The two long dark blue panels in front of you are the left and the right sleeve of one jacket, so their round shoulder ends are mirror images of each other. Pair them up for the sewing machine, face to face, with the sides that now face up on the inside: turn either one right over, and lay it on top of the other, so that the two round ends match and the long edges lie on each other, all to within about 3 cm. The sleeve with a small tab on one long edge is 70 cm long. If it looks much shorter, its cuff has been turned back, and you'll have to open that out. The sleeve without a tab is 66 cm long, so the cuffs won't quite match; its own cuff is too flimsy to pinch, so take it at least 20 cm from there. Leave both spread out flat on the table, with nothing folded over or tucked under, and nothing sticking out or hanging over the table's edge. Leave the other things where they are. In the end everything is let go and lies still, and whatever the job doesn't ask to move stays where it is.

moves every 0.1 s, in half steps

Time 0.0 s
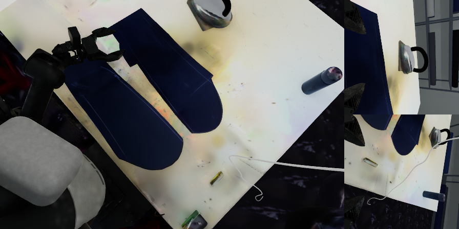C577 R537682203532559574592500460093e459693144 L442716382584528546547502412092e349709277

R494504508497494500460 L494498490501508504460
R489506518493488498460 L487494479502514511460
R487508522492484499460 L480492478502516514460e437476532
R488506519493486501463e502474472 L484492479502514511463e440474532
R488508519494488500478e498470467 L481498482503514513477
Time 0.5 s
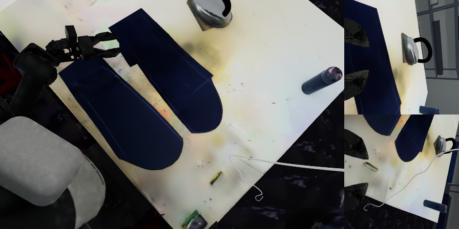C577 R535683207525562574595498469047e460690142 L440715377586534537537506407047e340705282

R486508515490488498488 L483496478503514513487
R486508518492486499500 L482494476503514513495
R485508522493484498500 L483494475503516513500
R488506513496490501500 L490496485501510507500
R488506513496492501500e501476480 L488496487501508507500
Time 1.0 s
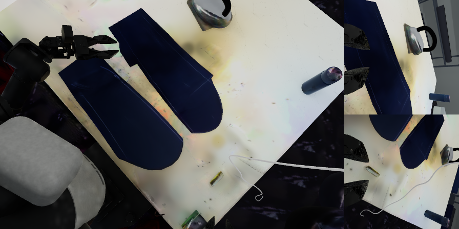C577 R532685210519566572598496479035e461686138 L436714372587542528525511404034e333701286

R486508518494490500500e503472476 L484498476501512510500
R485508516493488498500 L482496476504514510500
R485508519493488498500 L482496476504512510500
R486508520494490500500 L483496478501512510500
R486508520494490500500 L484496476501512510500
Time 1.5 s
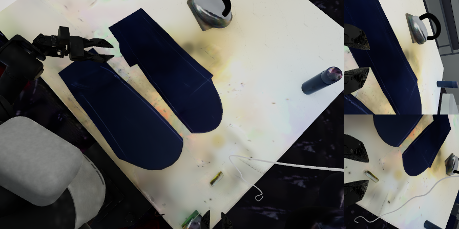C577 R529687215512570570599494489035e464681134 L432713366585549518512514402034e326696288

R485508519494490500500e511480488 L483498478502510509500
R483508520494488500500e512478487 L482498473502510509500
R483508517493490498500 L480498475502512509500
R483508520494490500500 L482498476502512509500
R485508519494490500500 L486498481502508509500
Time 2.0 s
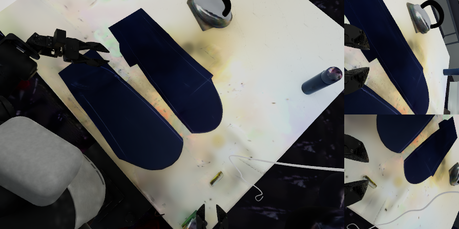C577 R525689220507573568600493498035e467678132 L428713359583555511502516401034e321692289

R486508518496492498500 L486498478502508509500
R483508517496492498500 L483500475502510509500
R482508519494490500500 L482502476502510509500
R485508519494490500500 L482500476501510507500
R483508520496490501500 L483500475501512507500
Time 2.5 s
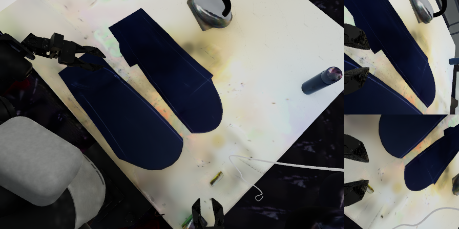C577 R521691224502576565600492505035e471675132 L424713353580560504492517402034e317688288

R482508519496490501500 L482500476502510509500
R488504513497494500500 L488500484502506506500
R488504513497494500500 L487500482502508506500
R483506517496492498500 L484502476501510507500
R482508519496490498500 L482504476502510509500
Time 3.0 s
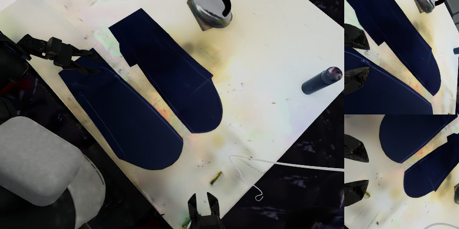C577 R518692228499578562599492512035e475673132 L420713348576565499484517403034e314684288

R482508519496490498500 L483504475502510509500
R482506519494490500500e524478497 L483502475501510507500
R480506520494492500500e526476499 L483502475501510507500
R487506512496494498500 L486502481501508507500
R485506513497492500500 L486502481501508507500
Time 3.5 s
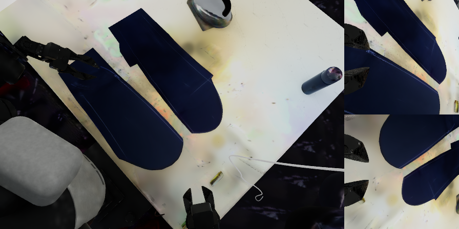C577 R514694232495580559598492519035e480670133 L417714342572570493475517405034e311681287

R483508517497490500500 L483504478502508509500
R481508517494490500500 L483506475502510509500
R481506517494490500500 L485506474501512507500
R481506517496490498500 L483506475501510507500
R481508517496492498500 L482506476502510509500
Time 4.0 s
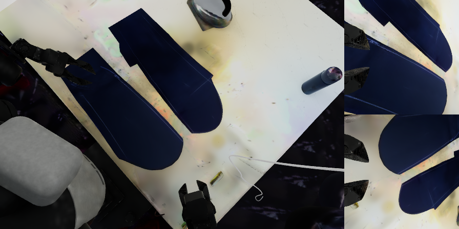C577 R510696236491583555596493527035e486667134 L413716336566574488466516407034e308677286

R485506513497494500500e521478503 L486502481502508506500
R487504512497492500500e523474501 L486504481501508507500
R488506511494492500500 L484506476501510507500
R484508515494490500500 L483508475502512509500
R482506516494490500500 L483508475502510509500
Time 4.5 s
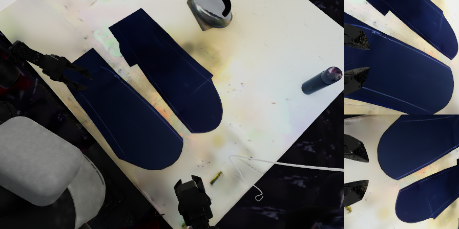C577 R506698240487585551594493534035e492662136 L409717330560578484458515411034e306673285

R482506516494490500500 L483508475501512510500
R485506513496490498500 L484506476501510510500
R485508513496490498500 L486506478502510509500
R482508513494490500500e531458510 L483508475502512509500
R482506513494490500500e535450512 L483510475501514510500
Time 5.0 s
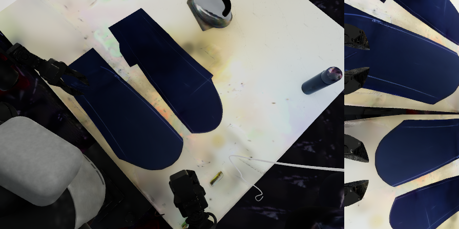C577 R502699243484587547591494541035e499656139 L405719325553583481449513415034e304670285

R487506512493490498500 L483510475501514510500
R485506513493490498500 L484508476502514509500
R491502508496492498500 L488506484501508507500
R493502507497492500500 L490506485501508507500
R490504509496492501500 L490506482501510507500
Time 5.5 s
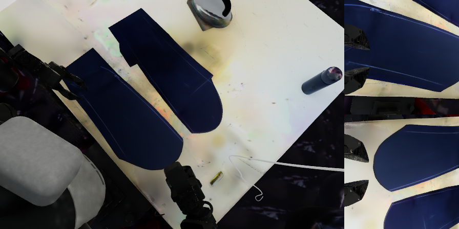C577 R498701246481589541587496550035e505645143 L402721320544587477440509421034e302666287

R488506508494492500500 L488508481501512507500
R491504508496492498500 L490508482501510507500
R490504506496492498500 L490508482499510508500
R493504504496494498500 L490506482499508508500
R494504502494494500500 L492506485501508507500
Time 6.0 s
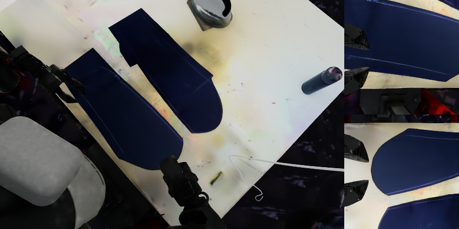C577 R495701248479591537583497555035e509632146 L399723317537589475433506426034e302663290

R497504503 L495504488500506503500
R499504501 L495504488500506503500
R493504504497496500500 L494504490500504506500
R493504504497494500500 L494504490500506506500
R496504501e505480512 L494504490500506503500
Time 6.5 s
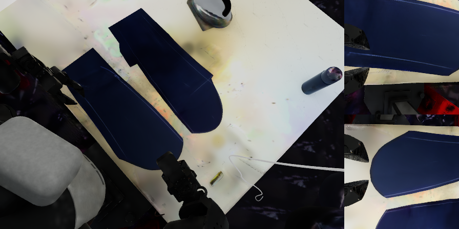C577 R494702249478591534581498558035e511624149 L398723315533591473430504429034e302662291

R496502501497496500500 L494506490500506503500
R497502503 L495504491
R497502503 L495504491500504503500
R494502502497498500500 L495504491501504504500
R497502503 L496502490498504504500
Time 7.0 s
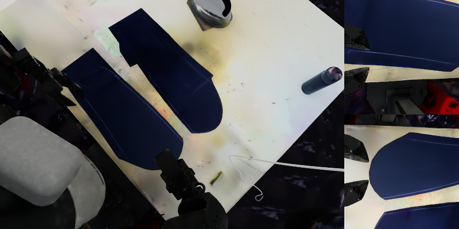C577 R493703250477592532580499560035e511619152 L397724314530592473428503431034e301661292

R499502501499496499500e504498507 L498502491498504504500
R497500503e504500504 L498502494
R496500501 L498502494501504501500
R494502502499498501500 L496504493500504503500
R494502502 L495504491500504503500
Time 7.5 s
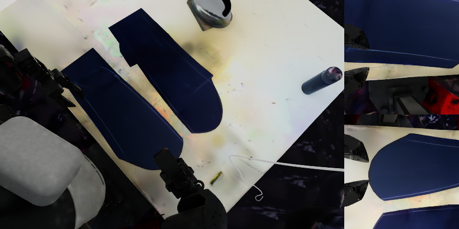C577 R492703250477592531579499562035e512617154 L396725313527592473426502433034e301660294

R499502501497496500500 L496502493500504503500
R497500503 L496502493
R497502503 L496502493500504503500
R497502503500498500500 L496502493
L498502494
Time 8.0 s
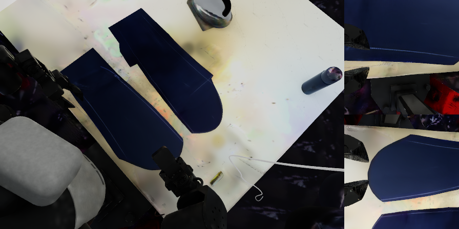C577 R492703251476593529577500564035e512615156 L396725312525593472425501434034e301659295

L499502496
L499502496
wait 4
Re500498503
R501500499500502500500e499500499
R504504499501504501500e496504493
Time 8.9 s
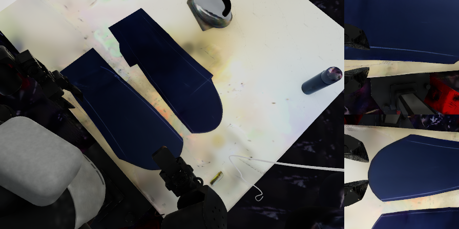C577 R492704251476593529577500563035e512615155 L396725311525593472424500435034e301659295

R504506499504508502500e494508487
R507508499504510502500e493512483
R503508497505510503500e493516480
R503510500507512505500e490520477
R500510503507512505500e490524477
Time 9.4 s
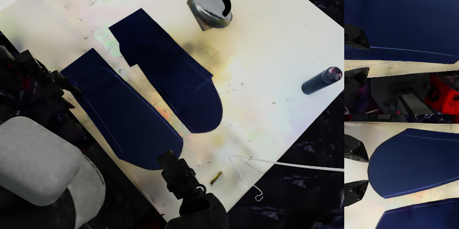C577 R494706251478591536583498556035e511619151 L396725311525593472424500435034e301659295

R497512505508512506500e490528477
R491514508511514506500e490532477
R487514512512514508500e490538477
R479512516511510509500e493542483
R472512522512510511500e498544489
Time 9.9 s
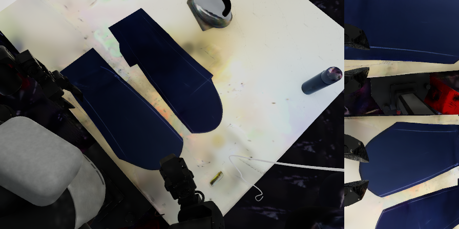C577 R491709254477585547589499546035e509628146 L396725311525593472424500435034e301659295

R464512526512508511500e499546493
R460512527512506511500e502556496
R453508534512504511500e503556503
R445506538512502511500e508550512
R438504539512498511500e510544518
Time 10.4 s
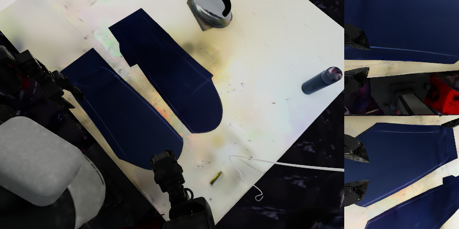C577 R481712263472578557591502542035e510640147 L396725311525593472424500435034e301659295

R433504536509496510500e513540523
R429504531508494509500e515536529
R426504528508492506500e518530532
R425504524505490506500e519526537
R427506517504488504500e522520542
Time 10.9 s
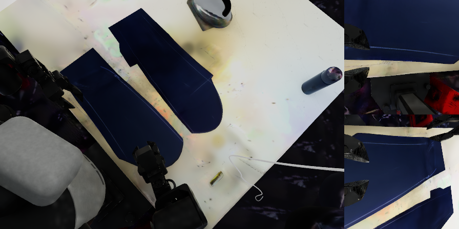C577 R464713270464572560588505547035e514648155 L396725311525593472424500435034e301659295

R431508510503488503500e522512542
R435512502500488500500e521506545
R438514496499488499500e523502547
R445516490497486497500e520496544
R454518484496486496500e519490542
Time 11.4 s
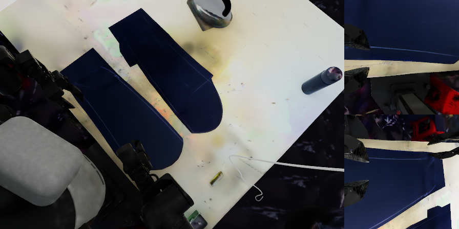C577 R450717270460572556584504555035e519650165 L396725311525593472424500435034e301659295

R463520482495488494500e517486541
R470520478495490494500e516482536
R477520477496492493500e512480532
R483522475495492491500e511482528
R489520475493492493500e510482526
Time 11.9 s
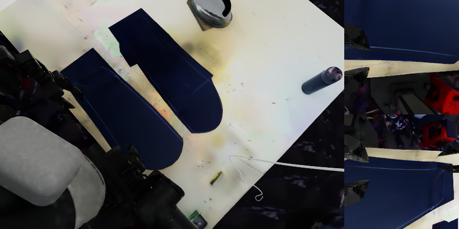C577 R444722265460577550579501561035e523646174 L396725311525593472424500435034e301659295

R493516477495494494500e507482520
R497514481498496494500e505486514
R497510487497496497500e505490512
R498506491e502494509
Re502498506
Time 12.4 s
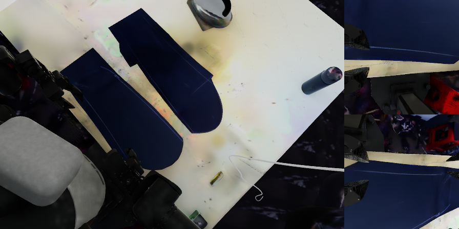C577 R443725262461580546577500564035e524643177 L396725311525593472424500435034e301659295

hold
hold
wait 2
R491508502 L503508497
R483516505 L505516493
R479520503499502499500 L503520492
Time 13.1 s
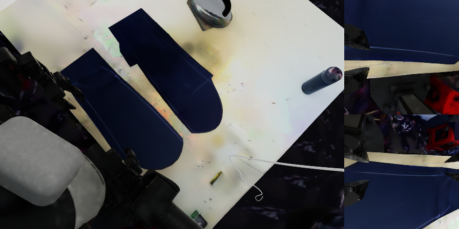C577 R441727262462580547577500563035e524644180 L396727310525593472424501435034e302659295

R480520502 L502520493
R480518499 L503518495
R484518500 L502516496
R489514502 L502514496
R489512502 L500514497
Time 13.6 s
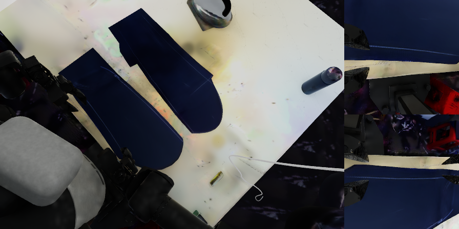C577 R437731263462580547578500563035e524648186 L397731309525593472424501435034e302659297

R490512504 L500512497
R490512501 L500512497
R490512501 L501512499
R491510502 L500510497
R493508501 L501508499
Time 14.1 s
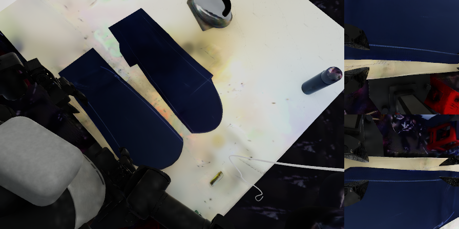C577 R435733263462580547578500563035e524650190 L398733308525593472424501435034e302659298

R496508501 L500508500
R493508501 L500508500
R494508502 L501508501
R494506500 L500506500e504512499
R497506500 L501506501e503512497
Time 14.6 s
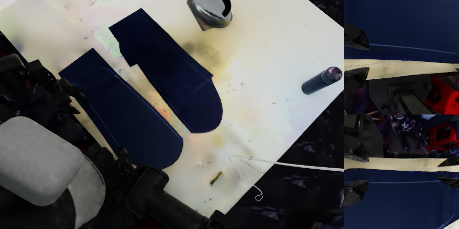C577 R434734264462580547578500563035e524652191 L398735307525593472424500435034e302659298

R496506501 L503504500
R497506503 L501504501
R496504501 L500504503
R497504500 L500504503
R497506500 L501504501
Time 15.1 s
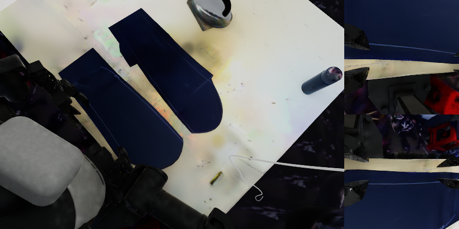C577 R433735264462580547577500563035e524653192 L398736307525593472424500435034e303660298

R499506501 L501506501
R497504503 L501506501
R496504501 L501504501
R496506501 L503504503
R497506500 L503504503
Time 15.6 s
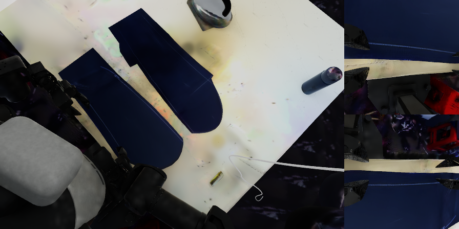C577 R432736264462580547577500563035e523654194 L398737306525593472424500435034e303660298

R497504500e501494510 L501504504e503512497
Re502494509 L500502503e502512496
hold
hold
hold
R503504500 L500502503
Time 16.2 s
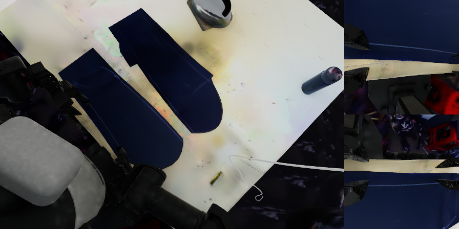C577 R431737264462580547578500563035e524653195 L399737307525593472424501435034e303661298

R500504500 L500504503
R500504500
R500504500 L500504500
R500506500 L500504500
R499504499
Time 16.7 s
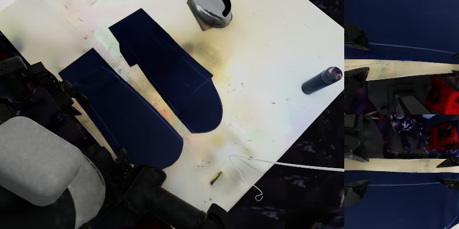C577 R432738264462580547578500563035e523654195 L398738307525593472424500435034e303661298

R499504499 L501504501
R499504501 L501506501
R499504501 L500506503
R499504501 L500506503
L501504501
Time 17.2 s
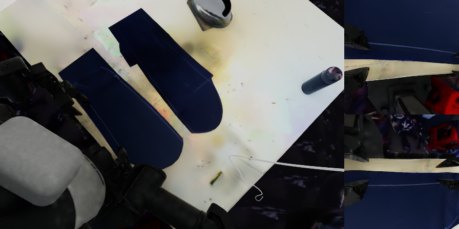C577 R432738264462580547578500563035e523654195 L398739307525593472424500435034e303661298

R500506500 L501506501
R500500500 L500500500
L500500500
hold
hold
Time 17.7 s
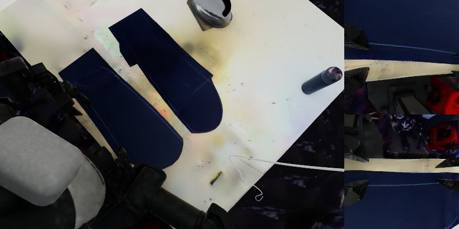C577 R432738264462580547578500563035e523654195 L399739307525593472424500435034e303661298

R500500500500500500465 L500500500500500500466
R500500500500500500465 L500500500500500500465
R499502499500500500475 L497502497499500501475
R497502497500500500491 L499504501500500500491
R497502497499500501491 L499502501500500500491
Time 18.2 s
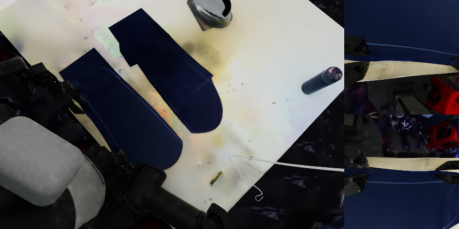C577 R432738265463580547578499563009e523654195 L399739307525593472424500435009e303661298

R497502497499500501491 L499502501500500500491
R497502497
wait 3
R500492500 L500494503
R501486501497500503491 L501486504497498503491
R505472506496498501491 L505474509
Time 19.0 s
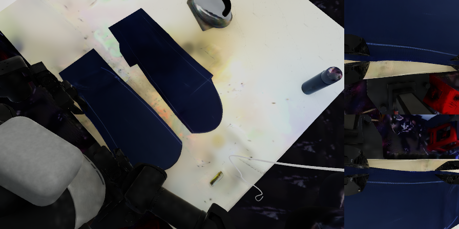C577 R432737264461580545578502563009e524653195 L398737306523592469424497435009e304661299

R512462511497500500491 L513466515499500501491
R512456513499500501491 L513462518
R512456513 L514462519499500501491
R513456515499500501491 L514462519
R512456516 L514462519500502500491
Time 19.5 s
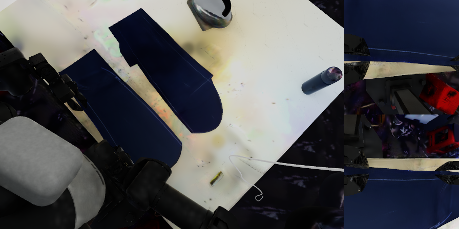C577 R434727266459581542578506563009e525645196 L401729308521591465424493435009e306663305

R515456516499500499491 L514462519500500500491
R515456516499500499491 L514462519499500499491
R516458518499500499491 L516462521
R514458519 L516464521500500500491
R514456519499500499491 L514462519
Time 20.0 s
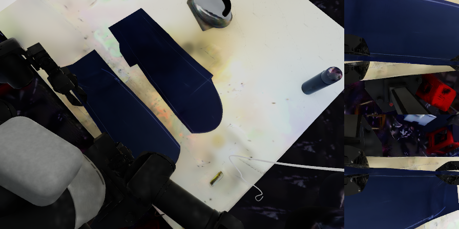C577 R436718268459582539578509562009e526637197 L403721310521590463424491435009e309664310

R514456519 L516462521499500499491
R517458519 L516464521e511478530
R516458518500500497491 L514466519e508472530
R514456519 L513466521503500497491
R516456521 L516466521
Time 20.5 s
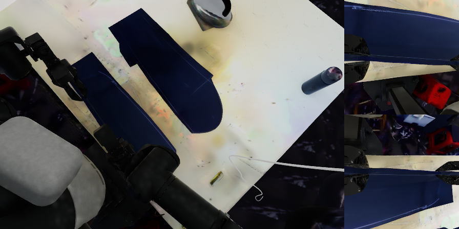C577 R439708271460584537578510562009e525629198 L406712313521589461424490436009e312660317

R517458519502500496491 L516466521500500497491
R517458519500500494491 L516466521
R517458522 L517466522500500494491e509476522
R519458521500500494491 L518466524e507472520
R517458522 L517468522502500496491
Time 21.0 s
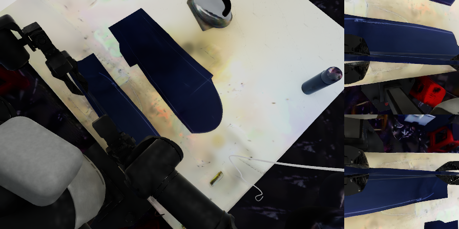C577 R443699274462585536578509562009e524621199 L410704316524588459423491436009e315656322

R517458522502500493491 L517468522
R519460521502500493491 L517468522502500496491
R520460522 L519468521500500494491
R520462522 L519466521
R520460522502500496491 L520466522e511468522
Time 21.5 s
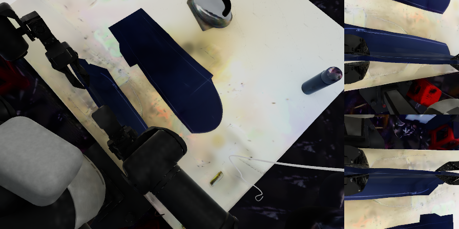C577 R447689279464587535578507562009e522614200 L415696321526587458423493437009e318653327

R520460522 L520466522
R518460524 L518466524503500497491
R512474516 L512478516
R505488509 L505490509
R503496503 L503496503
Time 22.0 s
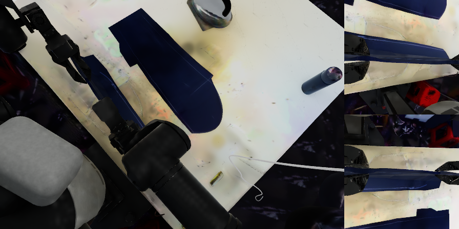C577 R450684282465587535578506562009e521610201 L417691323527587458423494437009e320648330

R503496503 L503496503
R503496503 L503496503
R503498503 L503498503
hold
hold
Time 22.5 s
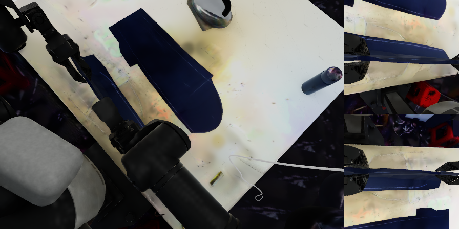C577 R450684282466587535578506562009e521610200 L417691324527587459423494437009e321647331

hold
hold
R505488506 L505488506
R511476509 L511476509
R513470512 L513470512500502500491
R513470512499500501491 L513472512
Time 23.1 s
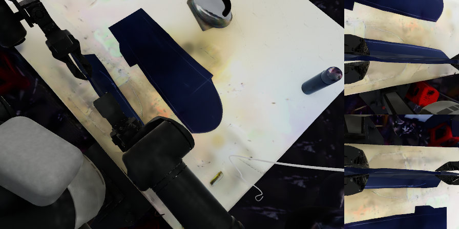C577 R452679283465587535578506562009e520609200 L420687325527587458422494437009e323643333

R515472514 L515472514500502503491
R516472515 L515472514
R519478515499500501491 L518480514500502503491
R522484515 L520486514497502503491
R513492512499502501491 L512492511
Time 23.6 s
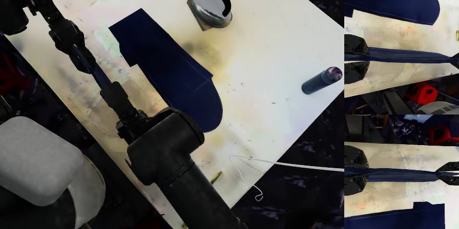C577 R457673287464587534578508562009e520607201 L424681329525587457422492438009e328634337

R513498512 L512500511
R519502515497500503491 L518506511497500503491
R523504517 L520508514
R522504518 L519508515497502505491
R520504517500500503491 L519506515497502505491
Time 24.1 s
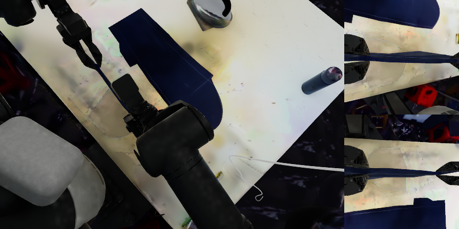C577 R462674291463587533578510562009e520608202 L430681333524586456421491439009e333627340

R522504518498502504491 L520508517
R522502518 L520508514
R520502517 L518508514497500505491
R520506517 L516508512
R520508517 L519510515
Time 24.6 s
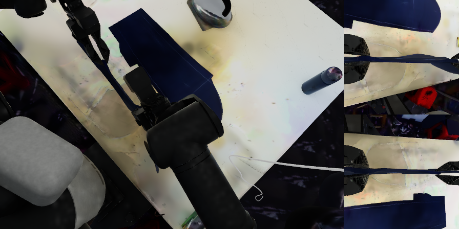C577 R468674295462586533579511561009e520610204 L435681337522586455422488439009e340621343

R522510515 L520512514
R523510517 L520512514
R522510518 L519512515
R522510518 L519510515
R523510517 L520510514
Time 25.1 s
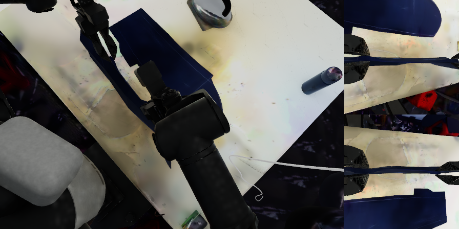C577 R474676299462586533578511561009e521612206 L441683341522586455422488439009e346617344

R523510517 L522510515
R513508512 L511510509
R511512509 L509514508500502500491
R515518511 L514518509
R518522514 L516522512
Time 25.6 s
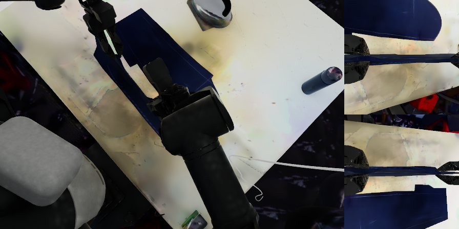C577 R478678302462586533579511561009e521613207 L445686345522587455421489440009e351616346

R518522514 L515524511
R518522514 L515524511
R518520514 L515522511
R518520514 L516522512
R515518514 L512520511
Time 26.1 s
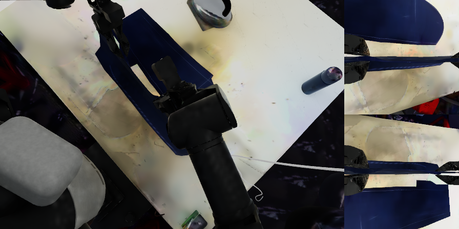C577 R482683306462586533579511561009e521616209 L450690348522587455421489440009e356616347

R515520514 L512522511
R516522515 L512522513
R516524515 L512522513500502500491
R516522515501500499491 L513522512
R516522515 L513522512
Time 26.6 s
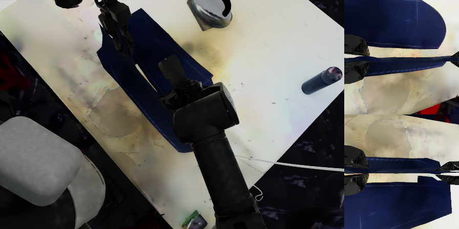C577 R486687309462586533579511561009e521618211 L453694351522587455420490440009e361618348

R516522515 L513524512501500501491
R516524515501500499491 L512524513
R516524515 L512522513501500499491
R509516510 L508516509
R509518510501500499491 L507518507
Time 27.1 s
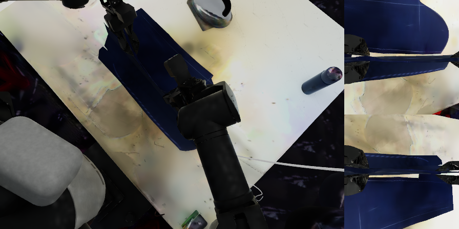C577 R490692313463586534579509561009e521620213 L457699355524587457421492440009e366619349

R513520512 L511520509
R515524514 L512524511503500500491
R516524515501498499491 L513524512
R515524514 L511524512
R515524514501500499491 L513524512500502500491
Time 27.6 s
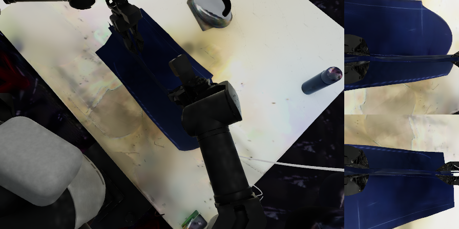C577 R494697317464586536578508562009e521623215 L461704359524588458420493440009e371621350

R515524514 L512524513
R515524514503500497491 L511524512501500499491
R515524514 L511524512
R515524514 L512524511
R516522515500500497491 L513524512500500500491
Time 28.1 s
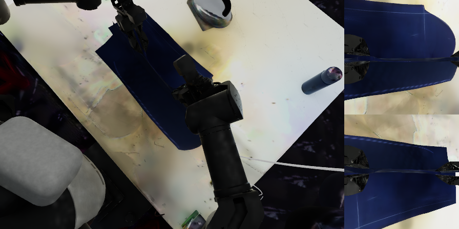C577 R497702320465586537578506562009e521626216 L465708362525588459420495440009e375624350

R516522515 L512524513
R516522515 L512524513501500499491
R516524515501500499491 L513524512
R516524515 L512524513
R515522514501500499491 L511522512501500501491
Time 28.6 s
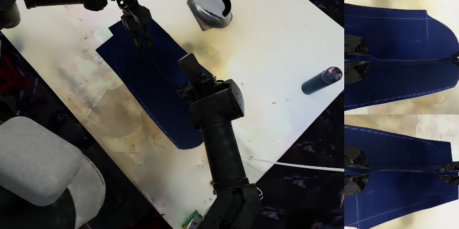C577 R502707324466586538578503562009e520629220 L469713367527588461420498440009e381628350

R515520514501498499491 L509520510
R518520514 L512520511501500499491
R517520517500498497491 L513522512
R517520517 L512522513
R517520517 L512522513500498500491
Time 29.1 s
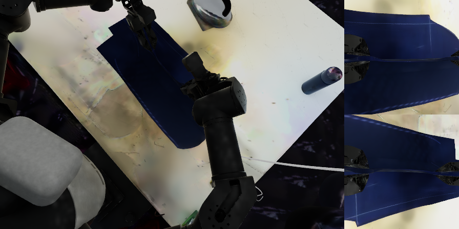C577 R506711329467586539578502563009e519631224 L473717370528588462421500439009e387631349

R519522515501500499491 L513522512
R519522515 L513522512
R519520515501498499491 L512522511500500500491
R517520517503498495491 L512520513503498497491
R517520517505498493491 L513520515504498496491
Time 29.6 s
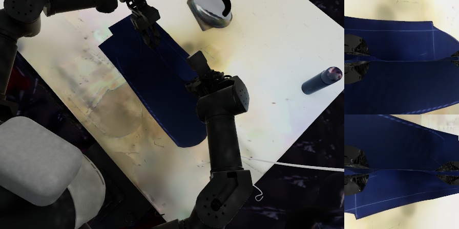C577 R511715333468586541577498564009e518634227 L477721374531588465421503438009e392636348

R517518517505498493491 L513518515503498495491
R520520517505498493491 L515520514503498495491
R519520518505498493491 L515520514504498496491
R519520515506500495491 L515518514504500496491
R517518517506498495491 L515518514504500496491
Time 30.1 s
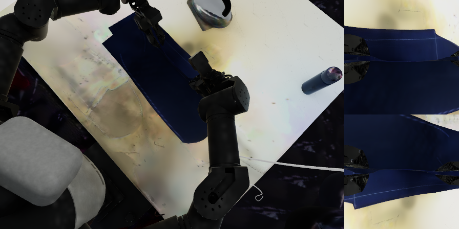C577 R516719338472585545576491565009e516637229 L482724379536588469423510437009e395640347

R517520517503498495491 L515520514503498495491
R517520517503498495491 L513518512504498496491
R517518517506496495491 L512516513506498495491
R519518515506498495491 L513516512506498495491
R519518515506498495491 L512518511504496496491
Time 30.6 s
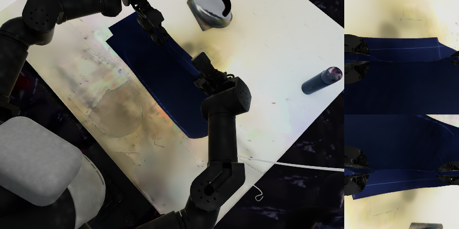C577 R520722342475584549574484566009e515641232 L486728383541587475425517436009e398643346

R517518517506496495491 L512518511504498496491
R519522515505496493491 L512516511504498496491
R518526514503498495491 L512520511504498496491
R516530509503498495491 L511520506503498497491
R515532508503498495491 L508522503506498498491
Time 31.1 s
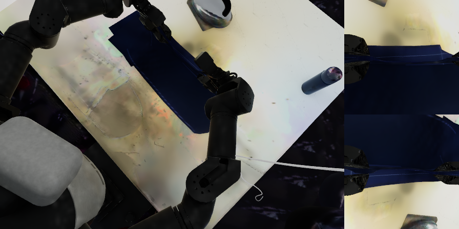C577 R525723347477582553571477566009e513644235 L490729388546586480428524435009e400646345

R515536505505498493491 L508522501506498498491
R514538504503496492491 L504524496504498499491
R510542499502496493491 L502524496504500499491
R506542498500498494491 L499522493504500499491
R503534497500498497491 L499520496504500499491
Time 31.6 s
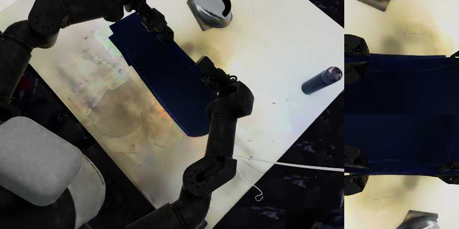C577 R529727350480580557569469566009e511648237 L493732389550585487431531435009e399646345

R505516506503496497491 L498512504504498499491
R505514506503496497491 L500508503504498499491
R504514504503498497491 L500508503
R504514504503498497491 L500508503501500499491
R504514504503498495491 L500510503503498497491
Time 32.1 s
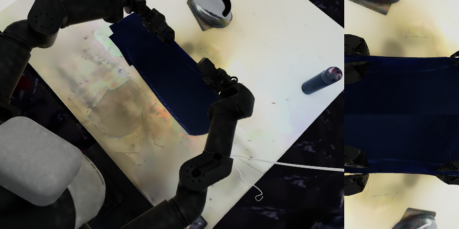C577 R531729352481578560566465566010e508651239 L494733391553584491433536435009e398646346

R504514502503498495491 L499510501506498498491
R501514501504498496491 L496508498504500499491
R500514500504498496491 L496508498503500497491
R501512499 L499508499503500497491
R501512499503498497491 L499508499
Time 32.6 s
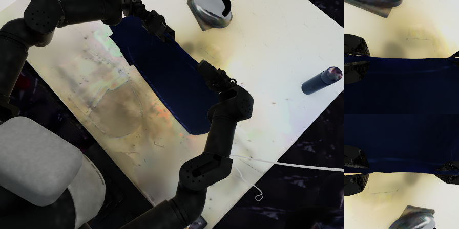C577 R532730353483576563565460565010e508653238 L495733392556583495435540436009e396645347

R500512500 L497506500503500500491
R500512500502498496491 L499508499504500499491
R500510500 L497508497
R500510500503498497491 L496506498501500499491
R500510500e499516496 L497506500
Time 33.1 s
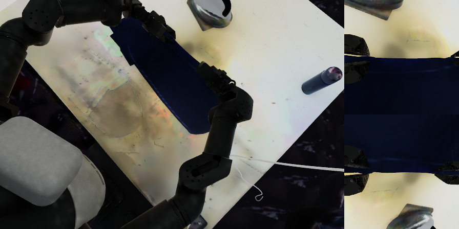C577 R533731354484574565563457565010e508654238 L496734392557582498436543437009e395645347

R500512500501498499491 L496508498503500500491
R500512500501500499491 L499508499504500499491
R500512500502500496491 L496506498
R500508500 L496506498501500499491
R501508499503498497491 L499506499
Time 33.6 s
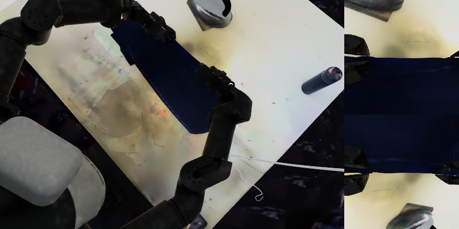C577 R534732355485573567562454564010e508656238 L496734393559581501437547438009e394645347

R500508500 L496506498
R499508499 L496506498
R499506499 L496506498
R497506497 L496506498
R499506496 L496506496
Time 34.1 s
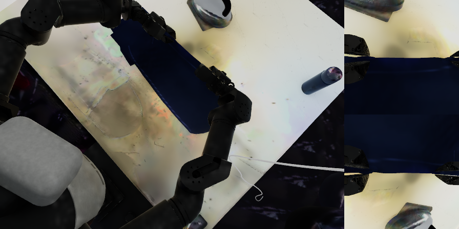C577 R533732355485572568561453563010e507656238 L496734393559581501437547438009e394645347

R500504497 L497504497
hold
hold
hold
R500502500500500500519 L497502500501500499519
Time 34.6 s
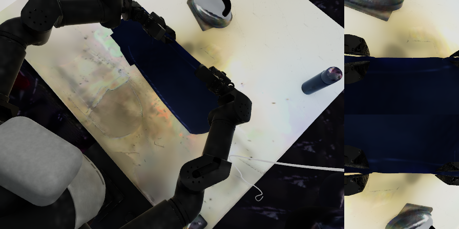C577 R533732355485572568561453564010e507657238 L496735392559581501437547438009e394645347

R500500500500500500519 L497502500501500499519
R499498501500500500516 L499500501500500500516
R497496503500500500507 L501498501500500500507
R500496503
R501496501 L503498497
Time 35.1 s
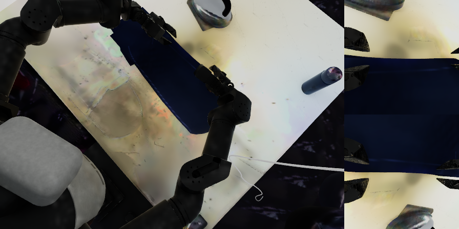C577 R533733354486573567561453564028e508656238 L495735393559581501437547438026e393645348

hold
hold
R500472500 L501470499
R500444500 L501442499
R499410487503500500528 L484412503501498499528
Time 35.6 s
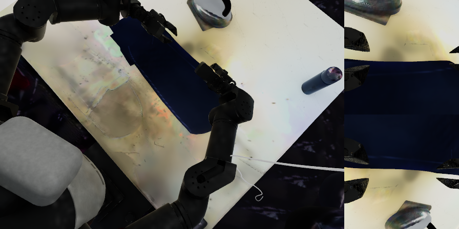C577 R534728354486573567561454564028e510653236 L496730392559581500437547438026e392641348

R496396471503500500528 L466400504500498500528
R494392451501498499540 L446398502500500500540
R489396440501498499530 L433400503501500499532
R490402431500498500534 L422406500500500500535
R490404426500498500523 L419406499500500500524
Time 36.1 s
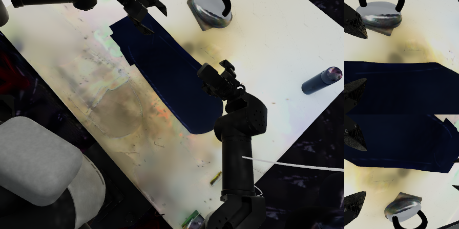C577 R532701339485573567561454564083e523636214 L481703391559581500437546438082e371626350

R492404424501498499513 L419408499501500499514
R492404424501500499505 L421408501501498499505
R494442457 L453446501
R496478490 L486480502
R496502498 L494504500
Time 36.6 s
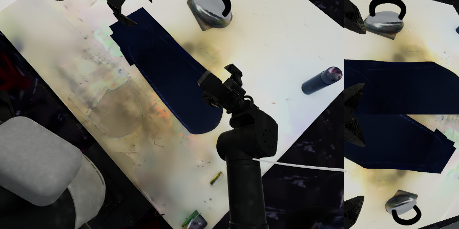C577 R531687328486572567561453564092e525628200 L470688391560580501437548438092e356622348

L494504502
L494504502
L494504502
L497502503
hold
hold
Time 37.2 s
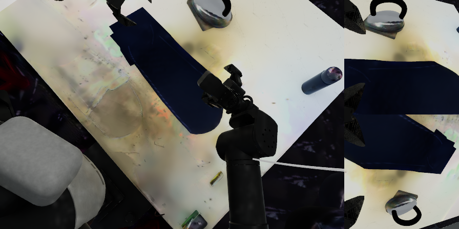C577 R531687328486573567561453564092e525628200 L469689391559580501437547438092e356622348

hold
hold
hold
hold
hold
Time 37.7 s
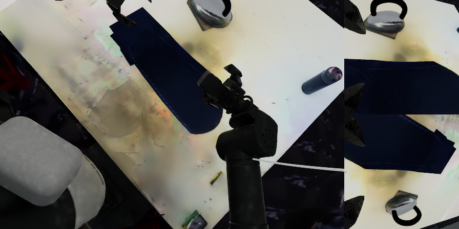C577 R531687327486573567561453564092e525628200 L469689391559580501438547438092e356622348

hold
hold
hold
hold
hold
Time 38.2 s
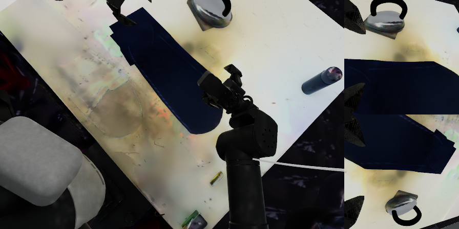C577 R531687327486573567561453564092e525628200 L469689391559580501437547438092e356622348

done
